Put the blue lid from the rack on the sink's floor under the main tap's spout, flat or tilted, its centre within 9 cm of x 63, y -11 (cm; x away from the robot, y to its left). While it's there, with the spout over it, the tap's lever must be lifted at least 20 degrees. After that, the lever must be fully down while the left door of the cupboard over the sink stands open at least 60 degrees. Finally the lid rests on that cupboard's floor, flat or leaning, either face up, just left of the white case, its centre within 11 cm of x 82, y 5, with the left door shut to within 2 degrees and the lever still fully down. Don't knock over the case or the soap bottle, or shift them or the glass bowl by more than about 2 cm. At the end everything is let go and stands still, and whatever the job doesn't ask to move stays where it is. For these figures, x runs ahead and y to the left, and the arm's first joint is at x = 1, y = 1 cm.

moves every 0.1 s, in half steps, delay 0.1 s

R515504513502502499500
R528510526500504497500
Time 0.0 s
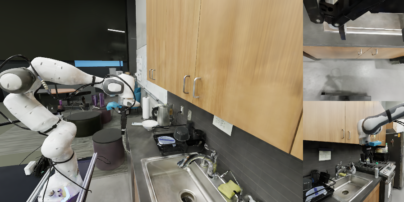C515 R456604442488598485480512597089e352520414

R560520555502506493488
R584526579504510492488
R611532604504514489481
R628536618505516491490
R638540628507518489481
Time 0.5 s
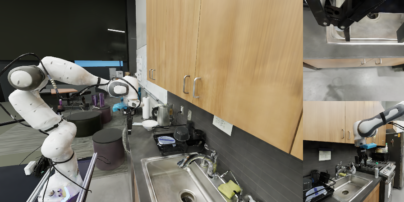C515 R466609451494599487484512598073e361517417

R645542631507518489490
R648542628507520489480
R650540624504520489489
R650544621504518489480
R650548621503518488489
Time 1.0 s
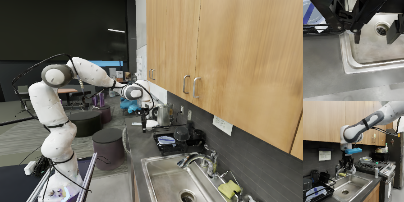C515 R489617474501600492494508599048e387516424

R646558619505518486485
R643566619505518486493
R635576615506518488495
R631580613506518488500
R620582602506516488500
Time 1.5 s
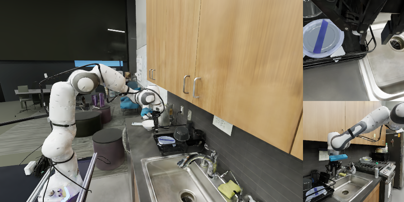C515 R512629493508600495504505600032e413524432

R613580592505516486500
R594564572503514488500
R576546555501512489500
R553522535499508493500
R539502520498506494500
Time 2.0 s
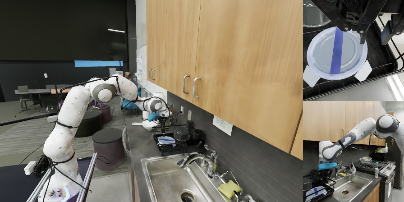C515 R526644507513599497511501599032e429536440

R527492509498504494500
R521488504498504494500
R516488501
R513490500
R510494500
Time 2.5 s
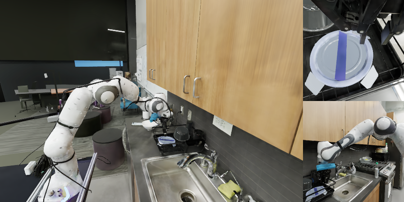C515 R529644509515599497512501599032e431538441

R506496501
hold
hold
hold
hold
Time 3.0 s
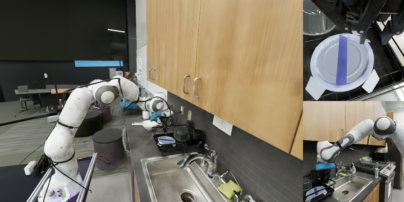C515 R531643509516599497513501599032e431538442

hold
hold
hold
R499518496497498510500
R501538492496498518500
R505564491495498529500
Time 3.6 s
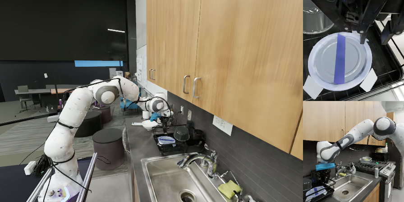C515 R530644508514599495514503599032e432540442

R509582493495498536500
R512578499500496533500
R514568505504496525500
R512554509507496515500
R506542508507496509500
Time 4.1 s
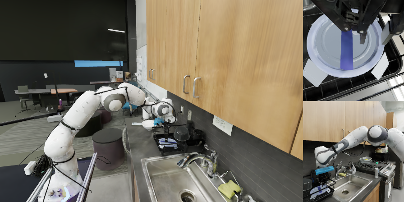C515 R531657505499599489514511598032e440549445

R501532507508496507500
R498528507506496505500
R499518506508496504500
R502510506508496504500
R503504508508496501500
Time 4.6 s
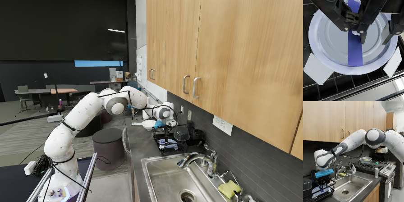C515 R530663505496599488514512598032e443554446

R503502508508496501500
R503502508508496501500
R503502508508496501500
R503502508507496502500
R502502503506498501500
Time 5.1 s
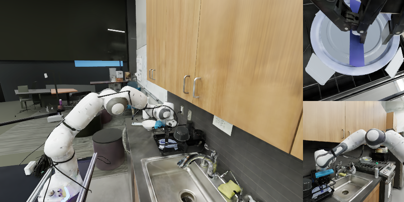C515 R531663505495599490513511599032e443554446

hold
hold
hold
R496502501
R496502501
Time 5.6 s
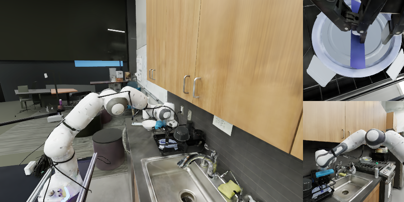C515 R531663506495600492512508599032e443554445

R496502501
R496502501
R496502501
R496502501
R496484501
R496468501
R496452508500498500500
R498438514498494501500
R500444536500488503500
R502458554498482504500
R505478575498478504500
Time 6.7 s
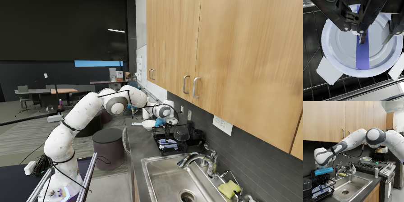C515 R531658509496600493509507599032e443554446

R510498588498474504500
R516512592498474504500
R520520588496474505500
R523524566495480504500
R526528543496486501500
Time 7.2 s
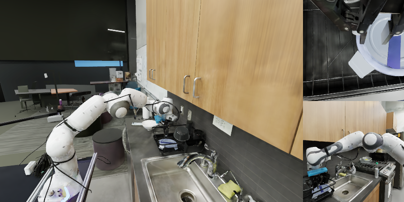C515 R530658525495600494493505600032e444562454

R525530519496492501500
R523528500494496499500
R518524491494498499500
R514522489493498498500
R513510490495498496500
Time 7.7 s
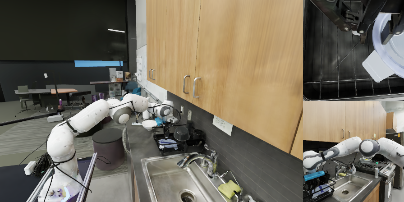C515 R531665530494600494488505599032e446572458

R515506491495498496500
R513506490495498496500
R513506490495498496500
R513506490495498496500
R513506490495498496500
R513506490
R509506493
R508506494
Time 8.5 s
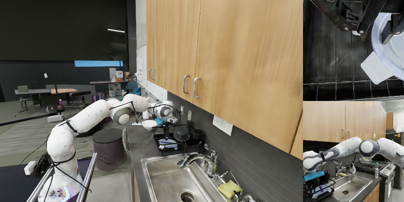C515 R532666529495600493487506599032e446572458

R504506495
R502506496
R500506497
R499504496
R499504496
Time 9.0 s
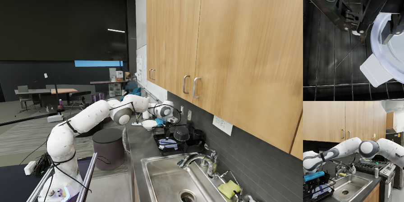C515 R533666529496600493487507599032e446573458

R499504496
R499504496
R499504496
R499504496
R499504496
R499504496
R499502496
R500498497
R500498497498500501468
R498500497498500501468
R497500500498500501470
R495500504501500502480
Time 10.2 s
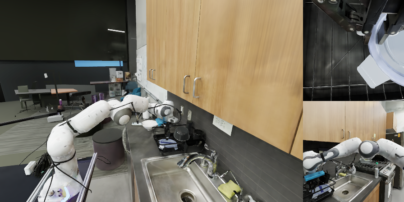C515 R534665528496600491487508599017e446574459

R494500505501502502486
R494500505501502502486
R494500505501502502486
R494500505
R494500505
R494500505
R494500505
R496486511
R499472516
R502454519502500496490
R508436519503500488490
R510414510506500472490
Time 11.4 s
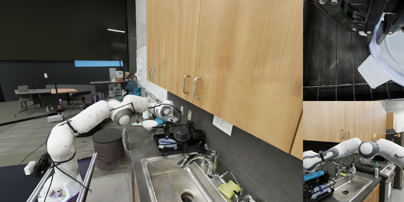C515 R533664530495600492487507599014e445573459

R511394501508502458490
R503372485506502452490
R488358469502502453490
R476346456500502462490
R469342448499504470490
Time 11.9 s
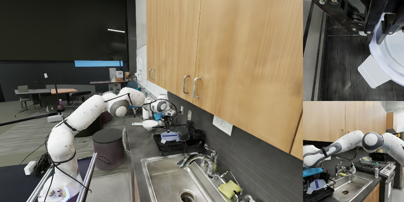C515 R537650537517599500488502599014e440559456

R460364430498504481490
R454386414499504488490
R440422384500504497490
R427450361502504506490
R413468340504504512490
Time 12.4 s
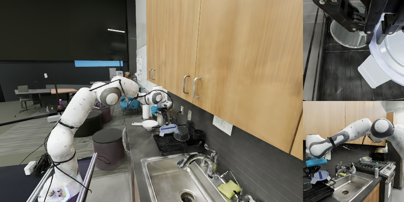C515 R533631528524597500491502600014e430541449

R404474329504502515490
R400482327504500515490
R399488328503500513490
R404498334500500513490
R407508339499498511490
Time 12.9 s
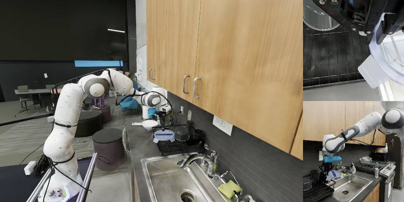C515 R522631500511599502495499600014e420528435

R416516343499498508490
R422524345499498508490
R430524352498500507490
R436522362498500507490
R446512392
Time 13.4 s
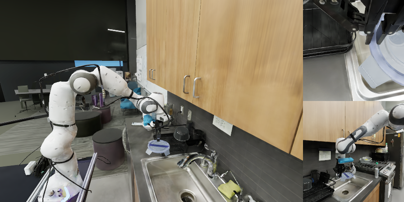C515 R511637474501600501498499600014e412522428

R455504419
R465494449
R472486471499496496490
R478482482499496496490
R482480486499496496490
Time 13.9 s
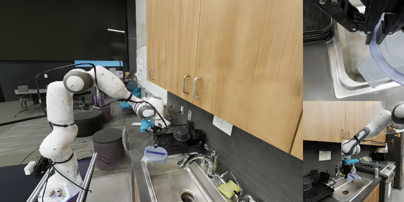C515 R507641463498600500499500600014e408521425

R482482486499496496490
R482482486499496496490
R485482487
R490486490
R495490494
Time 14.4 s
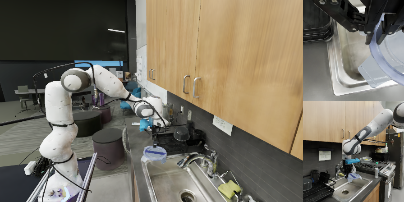C515 R505639462499600500497500600014e406520425

hold
hold
R504506505
R504506505
R505504504
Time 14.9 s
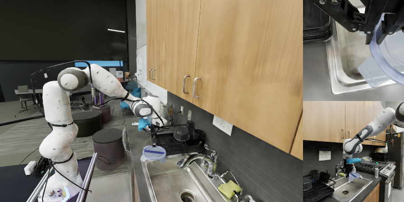C515 R504638461500600500497500600014e403519424

R505504504
R505504504
R505504504
R505504504
R505502504
R505502504
R506500501
R506498501
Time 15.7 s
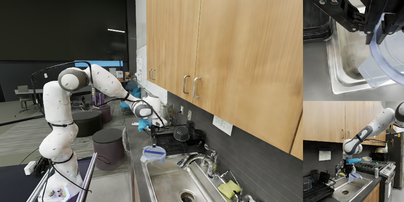C515 R504639461500600500497500600014e404519424

R504498502
hold
hold
hold
hold
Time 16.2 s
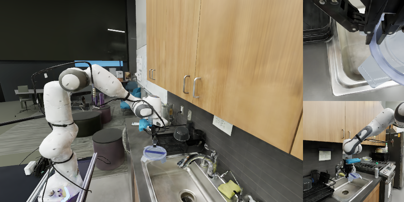C515 R505639461500600500497500600014e405520424

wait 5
R506512495
R518526491
R539556485495500504490
R561580478492500503490
R585604472491500505490
R599618468490500503490
R605626469490500503490
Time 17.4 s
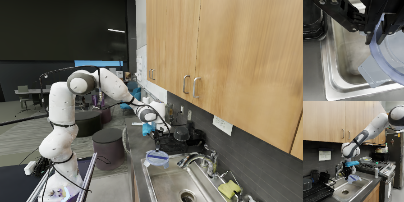C515 R510649459496600498496502600014e415524425

R605630469491502502490
R598626472493502501490
R592620474492502499490
R583614476493500498490
R578612477495500496490
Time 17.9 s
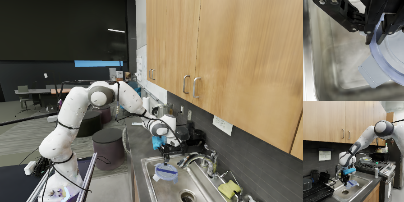C515 R525671453492600495496505600014e436538427

R574612478496500495490
R573612476495498494490
R563604474495498494490
R554594475495496494490
R543584474496496495490
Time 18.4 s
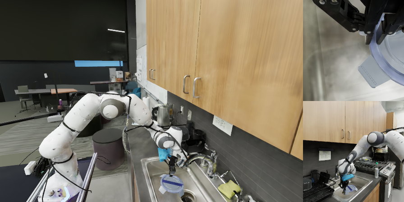C515 R534691450492600494498506600014e448553428

R535576473496496495490
R527562476496494495490
R524550479496494495490
R521540484496494495490
R519532488498494494490
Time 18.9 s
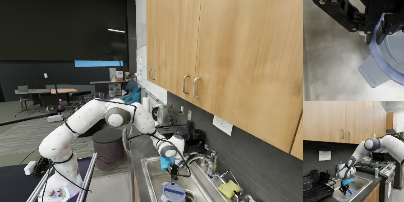C515 R537704447491599494499506600014e453563427

R518520491497492492490
R515512491495492494490
R514508489496492495518
R513508490496494495518
R513506490496494495518
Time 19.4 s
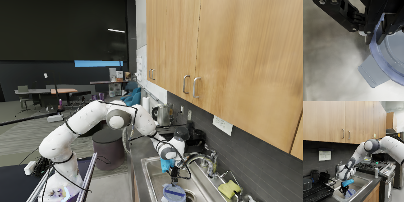C515 R537707447492600494499506600018e455566427

R510506490496494495510
R508504491496494495500
R506502495
hold
hold
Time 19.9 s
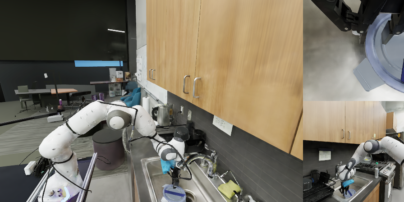C515 R539708446494600493497507600032e455566427

hold
hold
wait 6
R498480501
R497462502
R489430506502502499500
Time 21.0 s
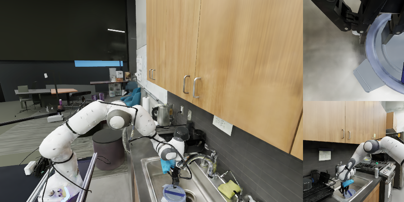C515 R539707446495600492496508600032e454565428

R479404509503504500500
R451378515506508498500
R422360523508514497500
R398346529511520494500
R384338530512522493500
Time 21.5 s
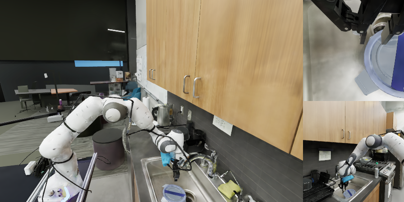C515 R540691448499600494498506600032e448555428

R387332524516530488510
R395328518517536486510
R418326505521546481508
R439326494524554476500
R462332484526558472500
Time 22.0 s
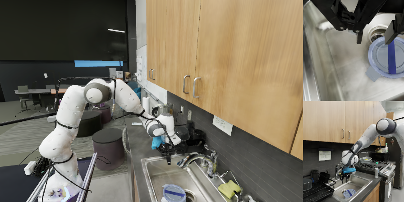C515 R530661453509600503517495598042e429532425

R477340477526562472500
R486348475526564472500
R492352476529564472500
R499358476529564472500
R505362474529564472500
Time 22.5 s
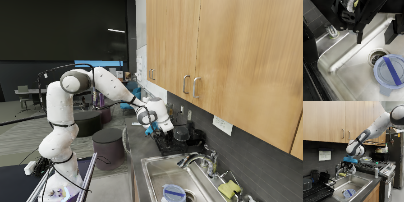C515 R533631450532594511548473584042e409521422

R525378468531564471500
R545394463531562471500
R574428455530556474500
R597456449529552475500
R622490448528544478500
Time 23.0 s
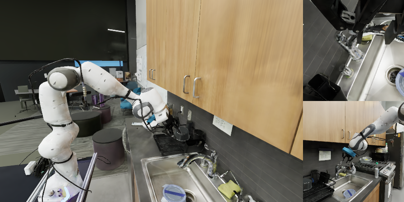C515 R542608445555583512566449555042e401518420

R643514452525538480500
R648534456523530484500
R647540461523526484500
R623534473519520488500
R599526481515516491500
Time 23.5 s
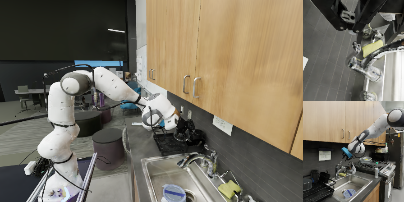C515 R563609435567574510567434534042e414523420

R565514495514512495500
R538504500510508497500
R521500501509506498500
R511498501507504499500
R507500502507504499500
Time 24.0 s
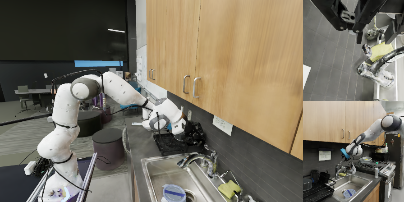C515 R573611433570571509566431528042e423528419

R507502502506504501500
R505504504506504501500
R504504502
R504504502
hold
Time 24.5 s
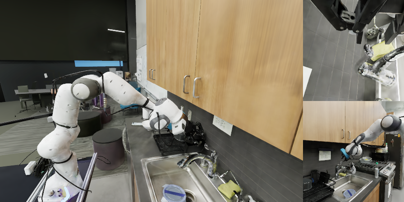C515 R574611433570571510567430525042e424528419

hold
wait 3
R508510501
R519522505
R536538507
R549550510
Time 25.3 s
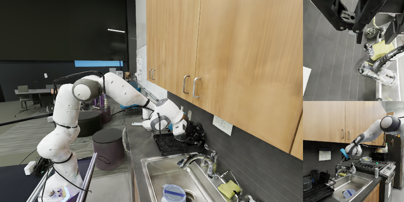C515 R575613433570571510567430525042e426529419

R558558513
R565560515
R559550515
R553540512
R544510511496498495500
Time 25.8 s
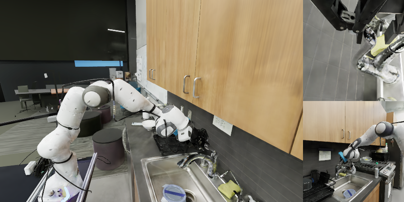C515 R583623435569571511568431524042e435536420

R539486510497500492500
R537468512497500490500
R535460513497500490500
R534464514497500490500
R541460516497500490500
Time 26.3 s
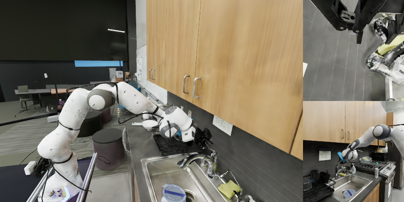C515 R589622437572569511566428523042e439540421

R544460517499498488500
R545462518499498488500
R537472515497498490500
R529480511497500492500
R522484508497500492500
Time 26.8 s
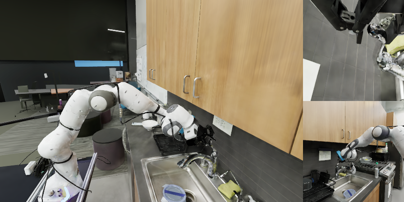C515 R593617438574566512563426523042e440542421

R518486506496500495500
R515488506496500495500
R515488506
R512490506
R508492504
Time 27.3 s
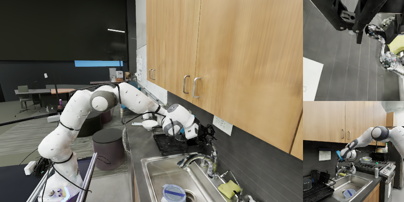C515 R594617439575565511562425523042e441542422

R507494502
R507494502
R507492502
R507492502
R507494502
R507494502
R507494502
R507494502
R507492502
R507494502
R493500498500498500500
R482506494
R467516487498498504500
R452524481498498507500
R442532477497498510500
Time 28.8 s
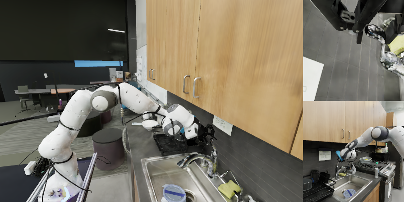C515 R595617439575565510561425524042e440542423

R433538476499498511500
R428540475498498514500
R421546473498498517500
R418552473496498518500
R418556473496496518500
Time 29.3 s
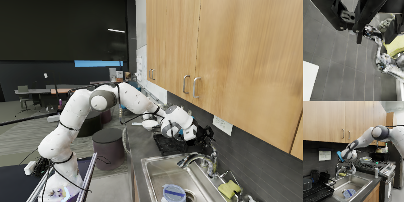C515 R592619437575565510562425523042e440541422

R424552478498496517500
R432546482497496515500
R439538484495496514500
R443532489497496512500
R446528489496494511500
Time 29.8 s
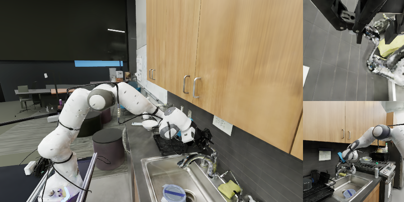C515 R589622435574567510564426523042e438540421

R446526489496494511500
R450524491496496511500
R457524493497498510500
R463524498499498508500
R473526501499498508500
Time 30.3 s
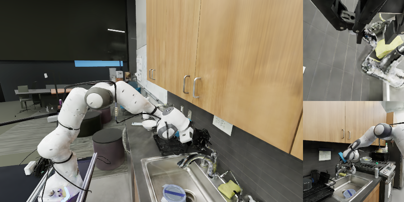C515 R585622434572568510565428525042e436538420

R484524502501500507500
R494516505
R498514504
R498514504
R498512504
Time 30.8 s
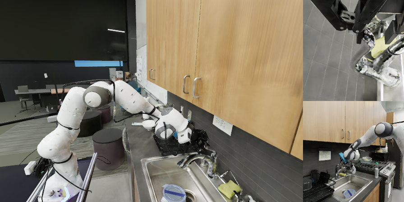C515 R582624434571570510566429525042e435537420

R498512504
R498514504
R498514504
R498512504
R498512504
R498514504
R500514503
R498500504
R499486506
R492472506
R487458503
R469436496499500498500
R451420490498498497500
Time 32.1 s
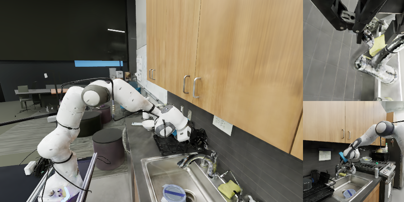C515 R580622435569572511568431526042e432534420

R426404489487484493500
R404392491476470488500
R386384490466456486500
R379384488461450485500
R408408486467462487500
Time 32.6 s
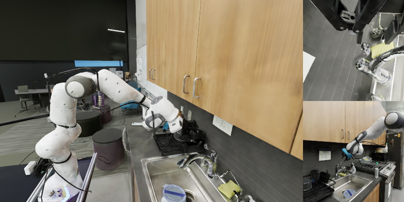C515 R565607435570570514559432544042e417524418

R411408486465460484500
R443430489475472487500
R434414490471462485500
R430388491464454483500
R424360493456444479500
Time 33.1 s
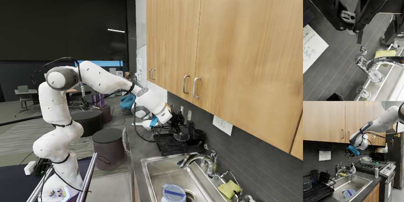C515 R548595435569570519541441570042e396517421

R429336494453440476500
R436324499453440476500
R455318504453438476500
R472314509452438477500
R499310511453438478500
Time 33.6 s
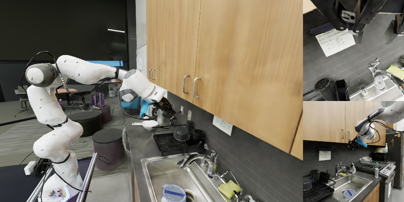C515 R533571437567570526501463593042e374516425

R520306510453440478500
R536320507458446479500
R545334503462452481500
R550368496471464485500
R555396493477474487500
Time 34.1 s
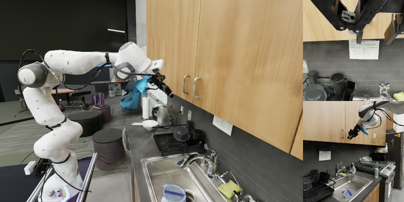C515 R527543442562571532463491593042e368516424

R557428489487486490500
R556450484494494492500
R552462482495498494500
R549466482498500494500
R546466482498502494500
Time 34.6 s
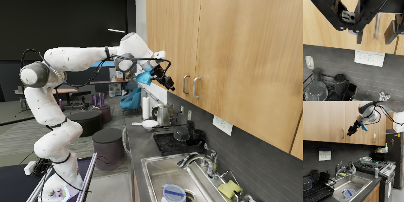C515 R528536443561572533454498589042e372516423

R545464480498502494500
R542464482499502493500
R535468490501502494500
R523470497
R512476503
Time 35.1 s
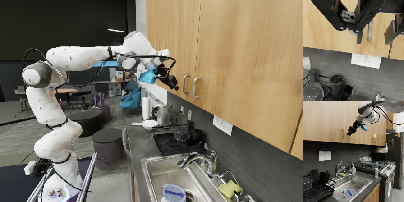C515 R533534440561572532454499589042e376515422

R502482503
R497492502
R496498501
R494502499
R494502499
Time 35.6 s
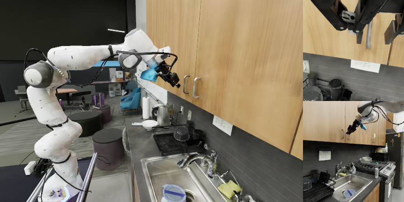C515 R535531441563571533454500589042e378515421

R494502499
R494502499
R494502499
R494502499
R494504499
R494504499
R496504498
R497504500
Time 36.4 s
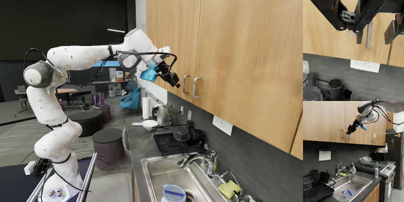C515 R535531441563571532455500589042e377515421

hold
hold
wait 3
R513500507
R527500512
R544500521
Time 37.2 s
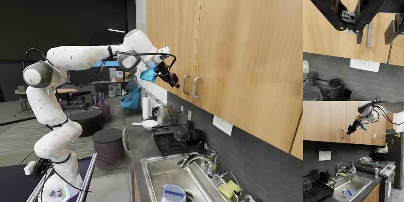C515 R534532441563571532455500589042e377515421

R561500526
R573498529
R582494530
R578492525
R571490523
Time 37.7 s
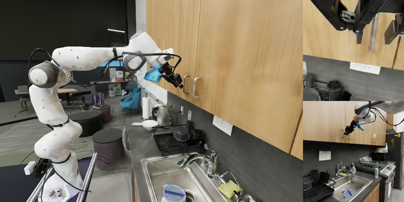C515 R541533445563571531455501589042e383515421

R555490515
R541490511
R529490505503500500460
R522490503503500500460
R520490502503500500461
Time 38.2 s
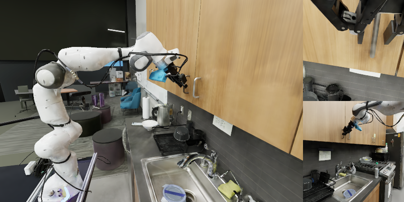C515 R546533447563571531455500589035e389516421

R518492504501500502470
R518496504501500502479
R512498506501498502489
R512498506503498500490
R512498506503498500490
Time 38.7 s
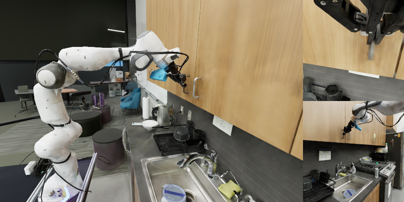C515 R547532447563571531456500590010e389516420

R512498506503498500490
R512498506
R512498506
R512498506
R512498506
R492498503503504500490
R476498501503508500490
R452498497503516500490
R428498495502522499490
R388498493502530499490
R358498494499536498490
R328498500500542497490
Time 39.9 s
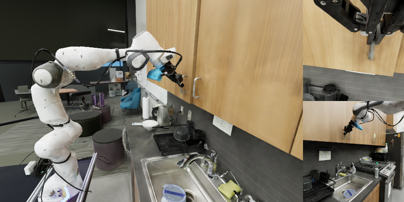C515 R542532446565572525465499594010e383516422

R311498508500546497490
R304498518499548496490
R301498528501550494490
R304498541498548494490
R310496552498548494490
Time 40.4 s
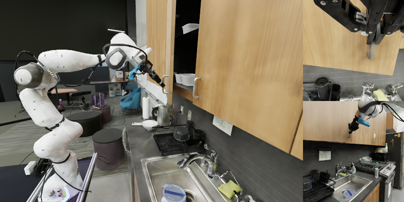C515 R514532446569573506492499600010e356520430

R318496563498546494490
R327496571498546494490
R339496580499544493490
R348496585499544493490
R360496591497544492490
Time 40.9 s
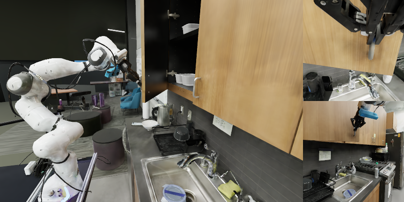C515 R483532457567573484523500597010e333535443

R370496596498544494490
R381496601498546497490
R390496603498546497490
R401496607497548500490
R408496610498548501490
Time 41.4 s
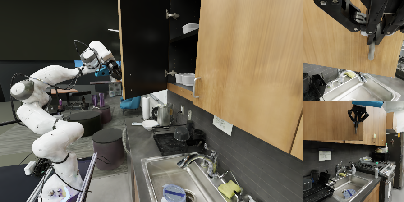C515 R458532476562571466549499587010e326547453

R420496608498546501490
R429496604500544503490
R446496583500536503490
R461496564501528504490
R479496534501518504490
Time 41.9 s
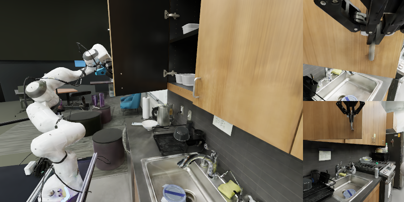C515 R443532496553569451569498573010e332551465

R490496513502512506490
R497496500502506506490
R499496493502506506490
R499496493502504506490
R499496493502504506490
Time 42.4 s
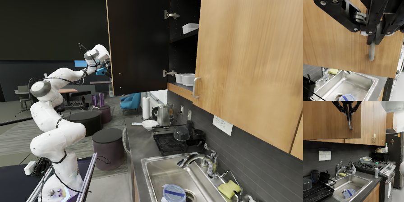C515 R441532500551569449572498569010e336551469

R499496493501504504490
R501496494
R499496496
R499496498
R497496500
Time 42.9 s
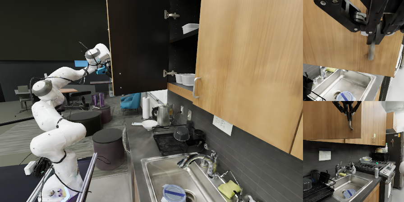C515 R441532499548571449574499568010e338550469

R497496500
R497496500
R497496500
R497496500
R497496500
R497496500
R497496500
R497496500497498500522
R497496500497498500522
R499496498497500500521
R501516502501498504513
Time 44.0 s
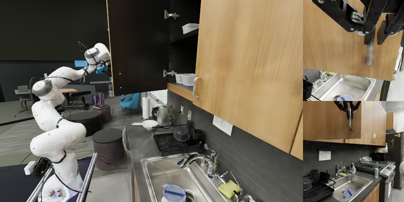C515 R441529499550569447574498568023e338550469

R507528499501500507500
R510530500501500507500
R508528501502500506500
R508522504
R505514504
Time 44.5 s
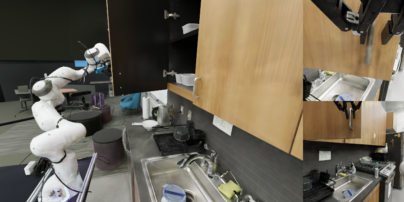C515 R440530499548570447574500567032e338550469

R504506505
R502502503
R502498503
R488498517
R476498531
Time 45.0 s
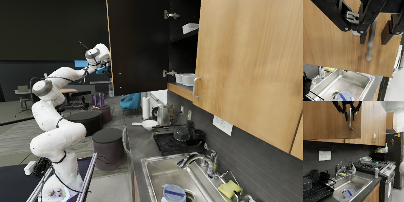C515 R441532499547571448574501568032e338550470

R453500544502498499500
R432500553
R414512529504494502500
R402522505506490505500
R383538467513482510500
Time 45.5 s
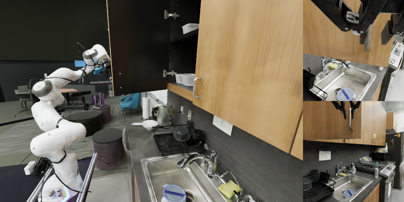C515 R433533506549571450571501571032e335551468

R368552435517476515500
R375562407518470519500
R390570395516466521500
R439570383516464521500
R484568378514464522500
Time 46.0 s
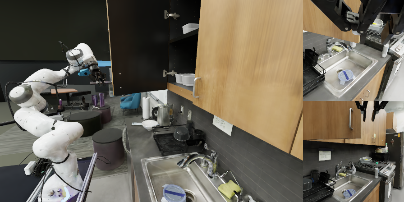C515 R411541495548580464558502581032e318555450

R538566366513462523500
R573564359512462526500
R595562352514460527500
R603560349512458529500
R603558349509458528500
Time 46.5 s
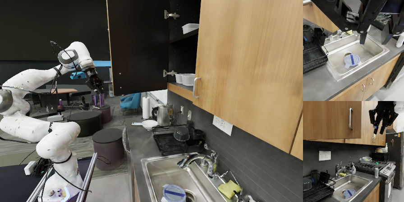C515 R419551471540590483537501593032e311555430

R601558356508456529500
R607562371508460529500
R616566382509464531500
R630574404508476529500
R643580419505484526500
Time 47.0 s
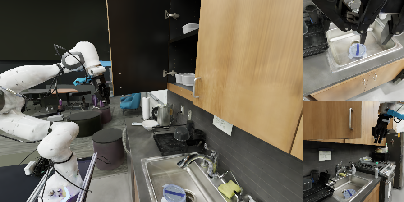C515 R438561444526597498515498599032e317546419

R653586446503498523500
R661590466500508523500
R663592482498516520500
R667592489496522518500
R667588497495530516500
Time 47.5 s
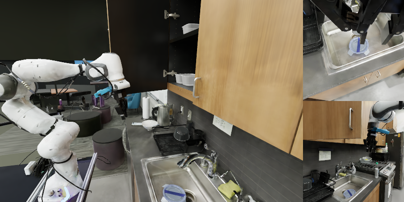C515 R464578436513599503516494599032e337528419

R668588504495534516500
R663598507495542514500
R659608508496546511500
R645622507496554508500
R632630506496560505500
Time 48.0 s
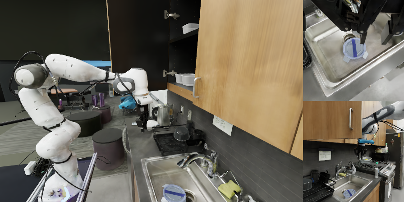C515 R491598436506600502538496592032e368516422

R613638506497568502500
R599644507497572500500
R581650506498578497500
R566654507498582494500
R551660506497586492500
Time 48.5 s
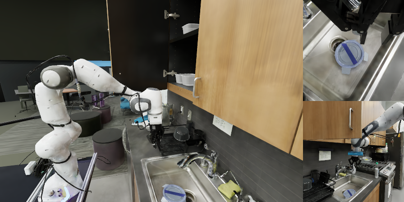C515 R509625437506600500574496568032e394517421

R538666506495586491500
R529670508496588488500
R526670510497588487500
R523670513497588487500
R524672512499588488500
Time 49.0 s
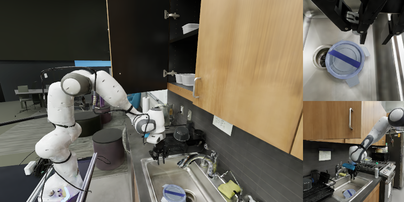C515 R515656436510599493598491519032e415523419

R526660510499582488500
R531648511497576490500
R533614510495560491500
R533586510495546491500
R529548508495528491500
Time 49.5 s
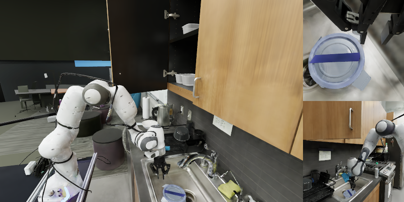C515 R516684437510599488595487472032e433535423

R525522506495514494500
R521504504496506495500
R516498505496504495500
R512498503
R508500504
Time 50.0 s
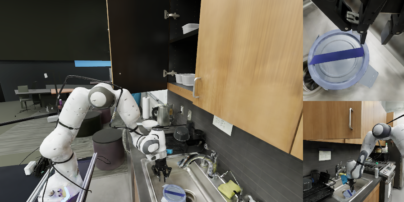C515 R518688437511598487592485464032e437539426

R506502505
R504502505
R503504500
R502502499
hold
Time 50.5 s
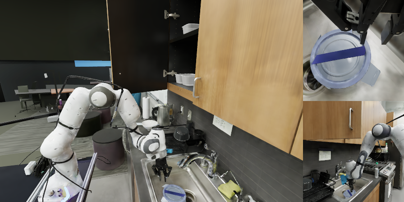C515 R519688438512598485592483464032e437539427

hold
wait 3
R502516499500498500500
R505534496500494500500
R511556494500492500500
R515572493500492497500
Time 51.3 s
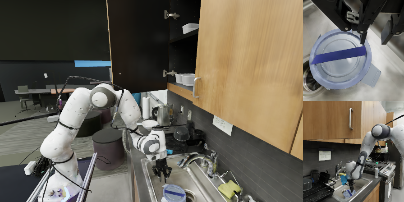C515 R519690437512598485592483465032e438541427

R515570496500492497500
R512562499500494497500
R510550503
R510540503
R507534502
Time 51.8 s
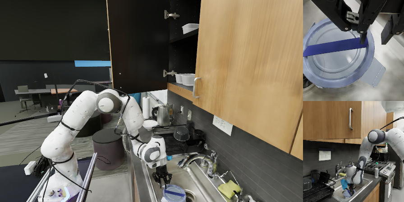C515 R520701436513598485593483468032e444548429

R507534502e514526522
R506524501e510520520
R505514504
R504506505
R504500505
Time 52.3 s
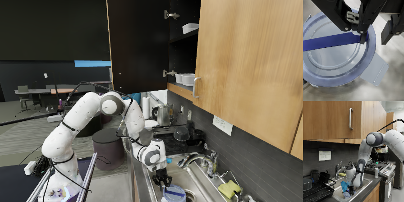C515 R520706436513598484593482469032e446551431

R504500502
R502500503
hold
hold
hold
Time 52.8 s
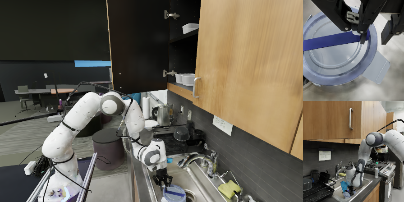C515 R521706436514598485593482467032e446552432

hold
hold
hold
hold
R499500498501500502468
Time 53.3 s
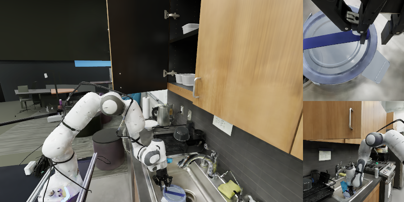C515 R521706436514598485593482468032e446552432

R499500498501500502468
R499500498501500502471
R497500500500500500480
R497500500500500500485
R497500500500500500485
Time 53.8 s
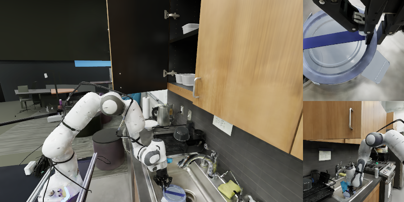C515 R521706436514598485593482469015e446551432

R497500500500500500485
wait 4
R498480501
R497462502
R493436508501500502490
R489410511502498503490
R469382519506494508490
R454362526507490512490
R436348532511488517490
R424340536512486519490
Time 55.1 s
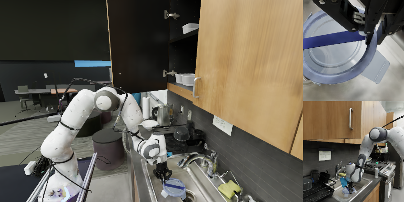C515 R520693440512599489594485471015e440543428

R416338535513484520490
R411340532512482519490
R401344516510478513490
R394346501508478507490
R384350481503476500490
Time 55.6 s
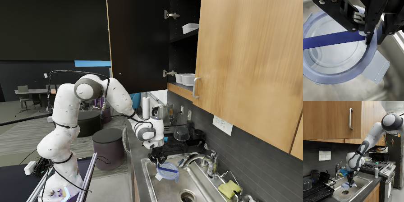C515 R509667448504600499598496480015e420527422

R376350467501476494490
R382344463500474490490
R389338462500474487490
R417322471500474487490
R440312478501474484490
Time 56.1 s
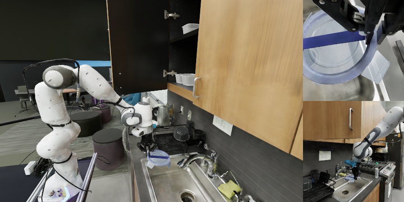C515 R493642443508600501600492496015e390516422

R470306491503476485490
R490306503505476484490
R503308510506474485490
R515308516507474487490
R521308517507474489490
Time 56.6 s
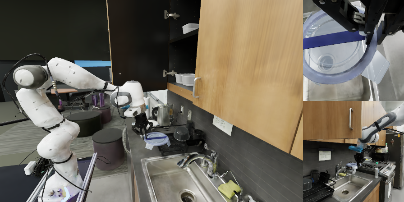C515 R491608440519598502597480511014e364517420

R524310517507474489490
R526310518507474489490
R526312518507474489490
R529312521507474489490
R532312521505474491490
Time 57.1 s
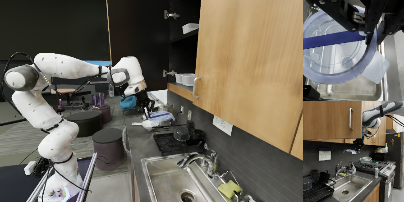C515 R496575441529595507592470524014e359518417

R545318528505476494490
R561326533505478494490e589482507
R580344541506482498490e619480513
R597360546504484502490
R604382549502488503490
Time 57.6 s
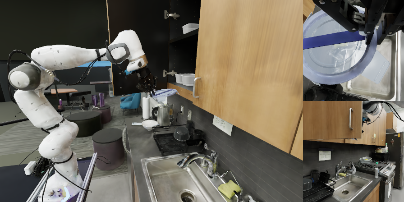C515 R503543444537592513586461534014e366516417

R608396550502492506490
R593422544502494506490
R575438535502496506490
R548458523
R527470515
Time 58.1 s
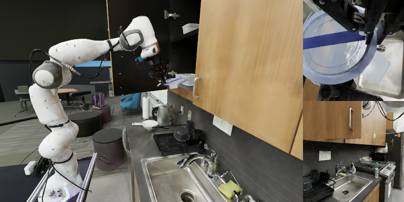C515 R519529451536592515584461538014e386515419

R510476510
R501480507
R496482505
R498484504
R502490503
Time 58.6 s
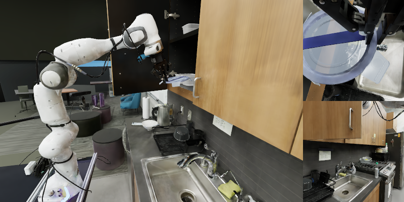C515 R521527452534593516584462539014e392516420

R503496500
hold
hold
hold
hold
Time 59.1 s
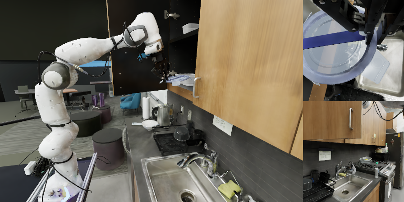C515 R521526452534593516585463538014e394516420

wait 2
R514500505
R531502511500500497490
R560504522502500496490
R586508529502500493490
R605508534504500492490
R616508539504500489490
R620506541504500489490
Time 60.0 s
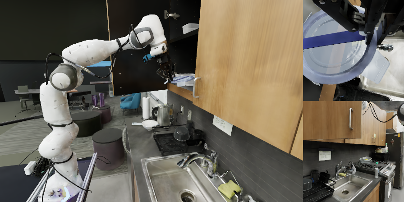C515 R530528455535592516584461537014e402518422

R620502543504500489490
R611500545504500489490
R604500546504498489490
R585502540504498492490
R568504536504498492490
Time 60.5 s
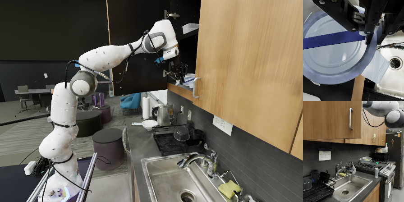C515 R548530460539590517583457536014e418525424

R549506530
R537508527
R526502523
R516500521
R509496515499500498514
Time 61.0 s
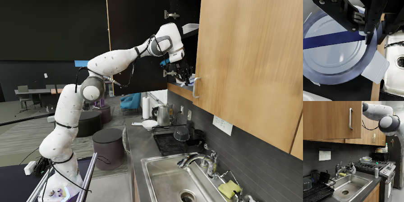C515 R556533463541589519582455536014e427531426

R505496514499500498513
R504496512499500498513
R503498513499500498506
R501502512
R501502507
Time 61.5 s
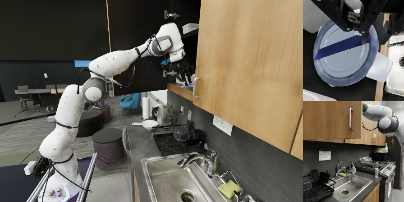C515 R557532465541589519582454536028e429532427

hold
hold
R499500496
hold
hold
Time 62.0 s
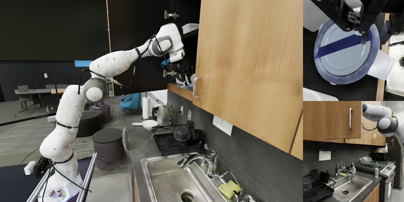C515 R557532465542589518582455536028e429532428

R504506505
R508510507
R515512513502498496500
R524510517502498493500e496498501
R530504519504500489500
R533504523506500488500
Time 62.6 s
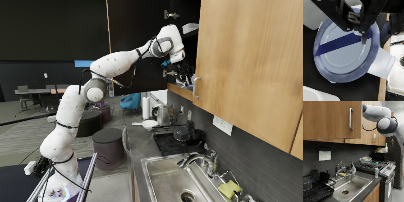C515 R558533467542589519581454536028e430533428

R532504521506500488500
R530504519506500488500
R521504514505500491500
R515504509505500494500
R508504507
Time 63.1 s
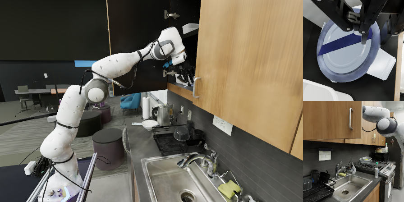C515 R563533470547586520578449535028e430533429

R504502505
R504502505
R504502505
R500504503
R494504502
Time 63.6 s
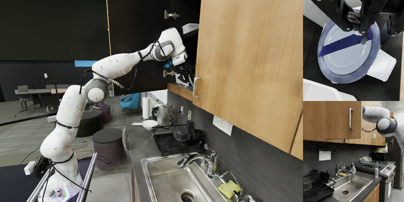C515 R565533470549585521577447535028e430533429

R492502499
R492500496
R494498495
R498498497
hold
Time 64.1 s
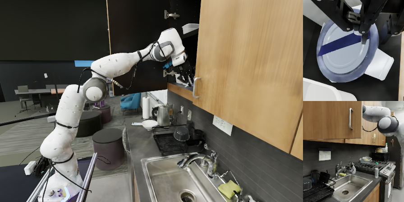C515 R564534470549585522577447534028e428532428

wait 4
R493486498
R482470494
R461458485
R442450477
R403454464
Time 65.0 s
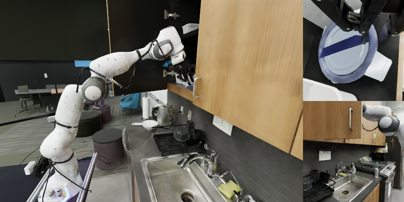C515 R562530469550584522577446534028e425530427

R370464454
R341476449497500502500
R323482448
R308490449498504497494
R299496451498506494494
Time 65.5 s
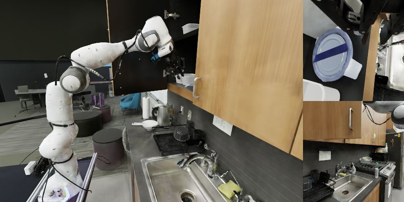C515 R542521463549584523578446532027e404520423

R297500450498508491491
R295502449500510490495
R297502450503512490491
R301500452504514489495
R308496455504514489491
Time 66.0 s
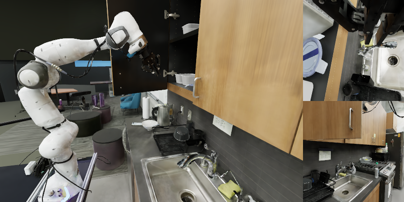C515 R506517456553582520577443529014e367517418

R310494455504514489495
R310494461504514489492
R308492462503514490500
R309490479503518490493
R310490493503524490500
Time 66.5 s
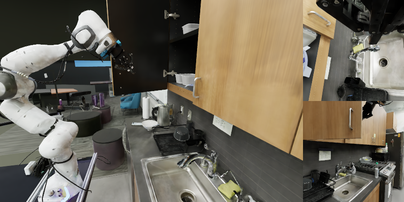C515 R472514450560578517575438522002e335529415

R315490517501532492500
R324490531500538490500
R334490548499544488500
R344488560499546488500e438584586
R362488580497546490500e459568598
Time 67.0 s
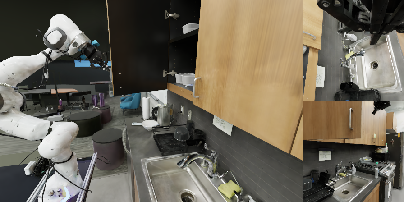C515 R437512455567574507574433507000e316546418

R377482596498544491500
R402478615498542491500
R422476627500538490500
R448474632500532490500
R466472633498530491500
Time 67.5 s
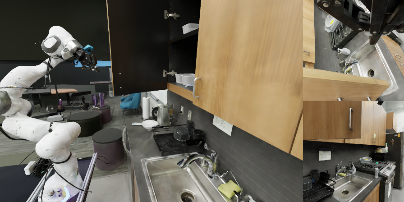C515 R416514476571569488568428489000e311557434

R505472618499526493500
R537470606499524493500
R576470585501520494500
R600468569501516494500
R602466547502510496500
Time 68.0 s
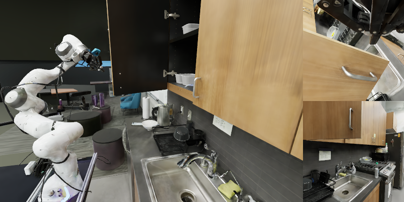C515 R420515495573563474560422481000e317558452

R596466529502504496500
R572468505
R553468487504494499500
R538472473504492499500
R532474460504490499500
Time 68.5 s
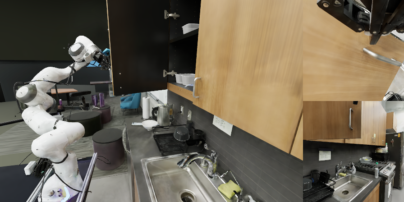C515 R437513496573561469557421477000e324554459

R535478445500486500500
R542480434498482501500
R560482410498476501500
R576484393497472500500e482474441
R593486385497470500500e488466436
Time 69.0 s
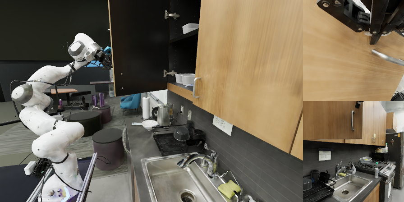C515 R444512485575562475558421479000e322553455

R601488383496468501500
R610490394496466501500
R616492402496466501500
R623492414496466501500
R627492422497466502500
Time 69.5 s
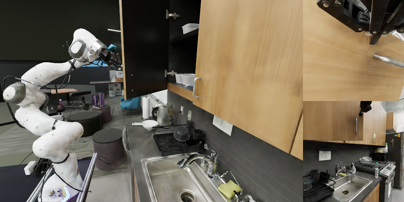C515 R463511463578561487560421488000e322547446

R634490431497464502500
R640486439497464502500
R646486450498464501500
R652484458498464501500
R658484468498464501500
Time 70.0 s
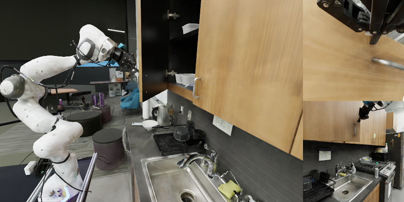C515 R486513447579561499561421498000e332534437

R664478476500464500500
R669474485499464498500
R673470492499464498500
R677470499499464498500
R679470505499464498500
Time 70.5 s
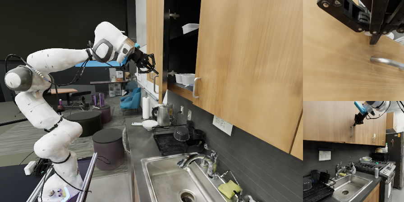C515 R511514439578562512561422509000e351521428

R669470513499466498500
R659470518499468498500
R641470522499472496500
R624470523499476496500
R603470521498478497500
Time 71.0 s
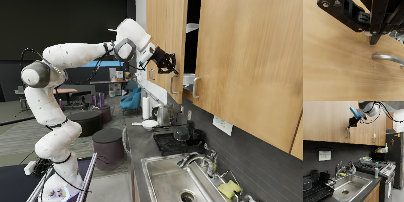C515 R536514439574562524560422518000e375515421

R587472521498480497500
R569474520499484498500
R556476517497486500500
R545480516497486500500
R539480515497488500500
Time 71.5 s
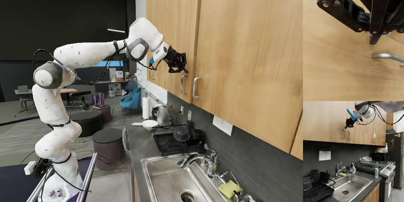C515 R548513441573561529558421521000e389516419

R538482513497488500500
R535484513497488500500
R530486512497490500500
R523488510497490500500
R517488509497492500500
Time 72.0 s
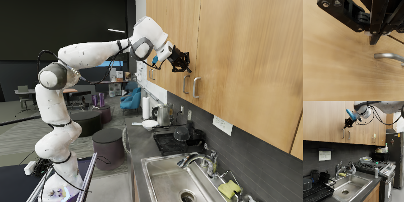C515 R552512442573561531557421523000e394516419

R513488507497492500500
R513486507497492500500
R512488509497492500500
R512488506497494500500
R511488504
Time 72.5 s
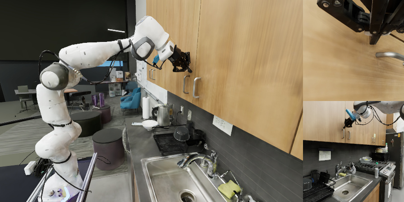C515 R553512443572562532557421525000e395516419

R508488501
R508488501
R508490501
R510492503
R510494503
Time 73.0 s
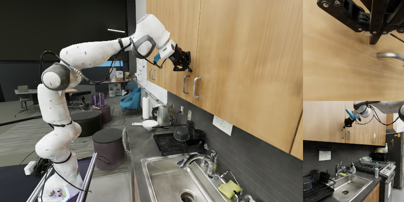C515 R553511443570563533557422526000e397517418

R510494503
R508494501
R508494501
R510494503
R510494503
R508494501
R508494501
R510494503
R492492499
R475490494
R446486489502502496514
R418486483502502496510
R384494474500502500540
R359506468498502501534
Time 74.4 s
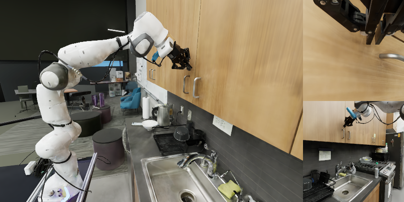C515 R551507442572560534555420526012e393516419

R345516466498502504540
R339526466499502506540
R358534471498502507540
R379540475498502507540
R414544484498502507540
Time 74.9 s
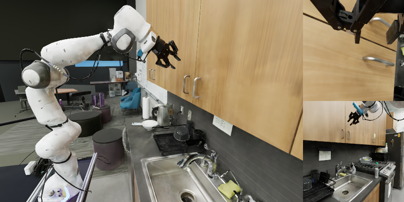C515 R532502438573559534553419526052e377515419

R440546488501502507532
R457546490501502507524
R465542491501502507515
R468538492499502506506
R467534493
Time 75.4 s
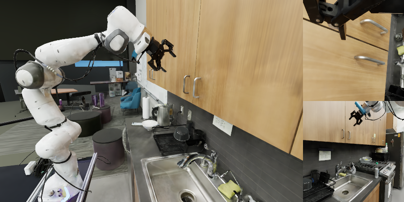C515 R526504437573560534554420526090e370516420

R469530493
R477528493
R485526494
R495520496
R503512500
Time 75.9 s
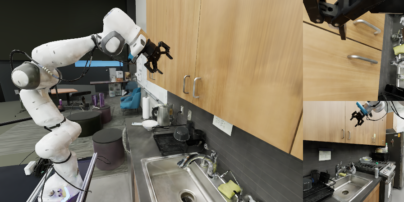C515 R522507436572561533555421525089e366516420

R507504502
R508498504
R507496502
R507496502
R508496501
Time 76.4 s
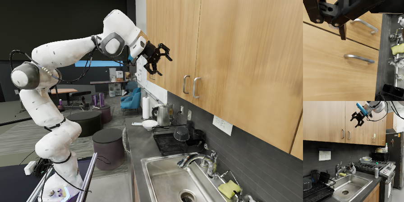C515 R522508436572561533556421525089e365516420

R507496499
R507496499
R507494499
R506494501
R506494501
R503496500
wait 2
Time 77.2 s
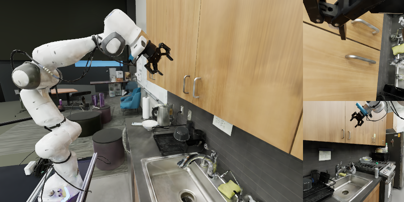C515 R523508436572561533556421525089e366516420

hold
hold
hold
hold
hold
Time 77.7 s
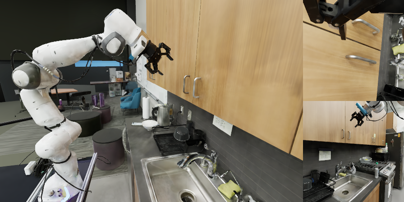C515 R523508436572561533556421525089e366516420

hold
hold
hold
hold
hold
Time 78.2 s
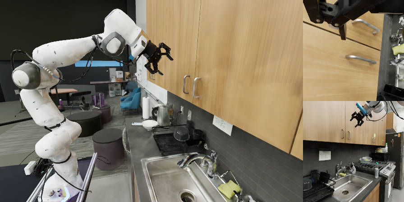C515 R523508436572561533556421525089e366516420

hold
hold
hold
hold
hold
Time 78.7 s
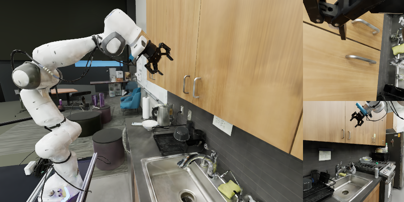C515 R523508436572561533556421525089e366516420

done
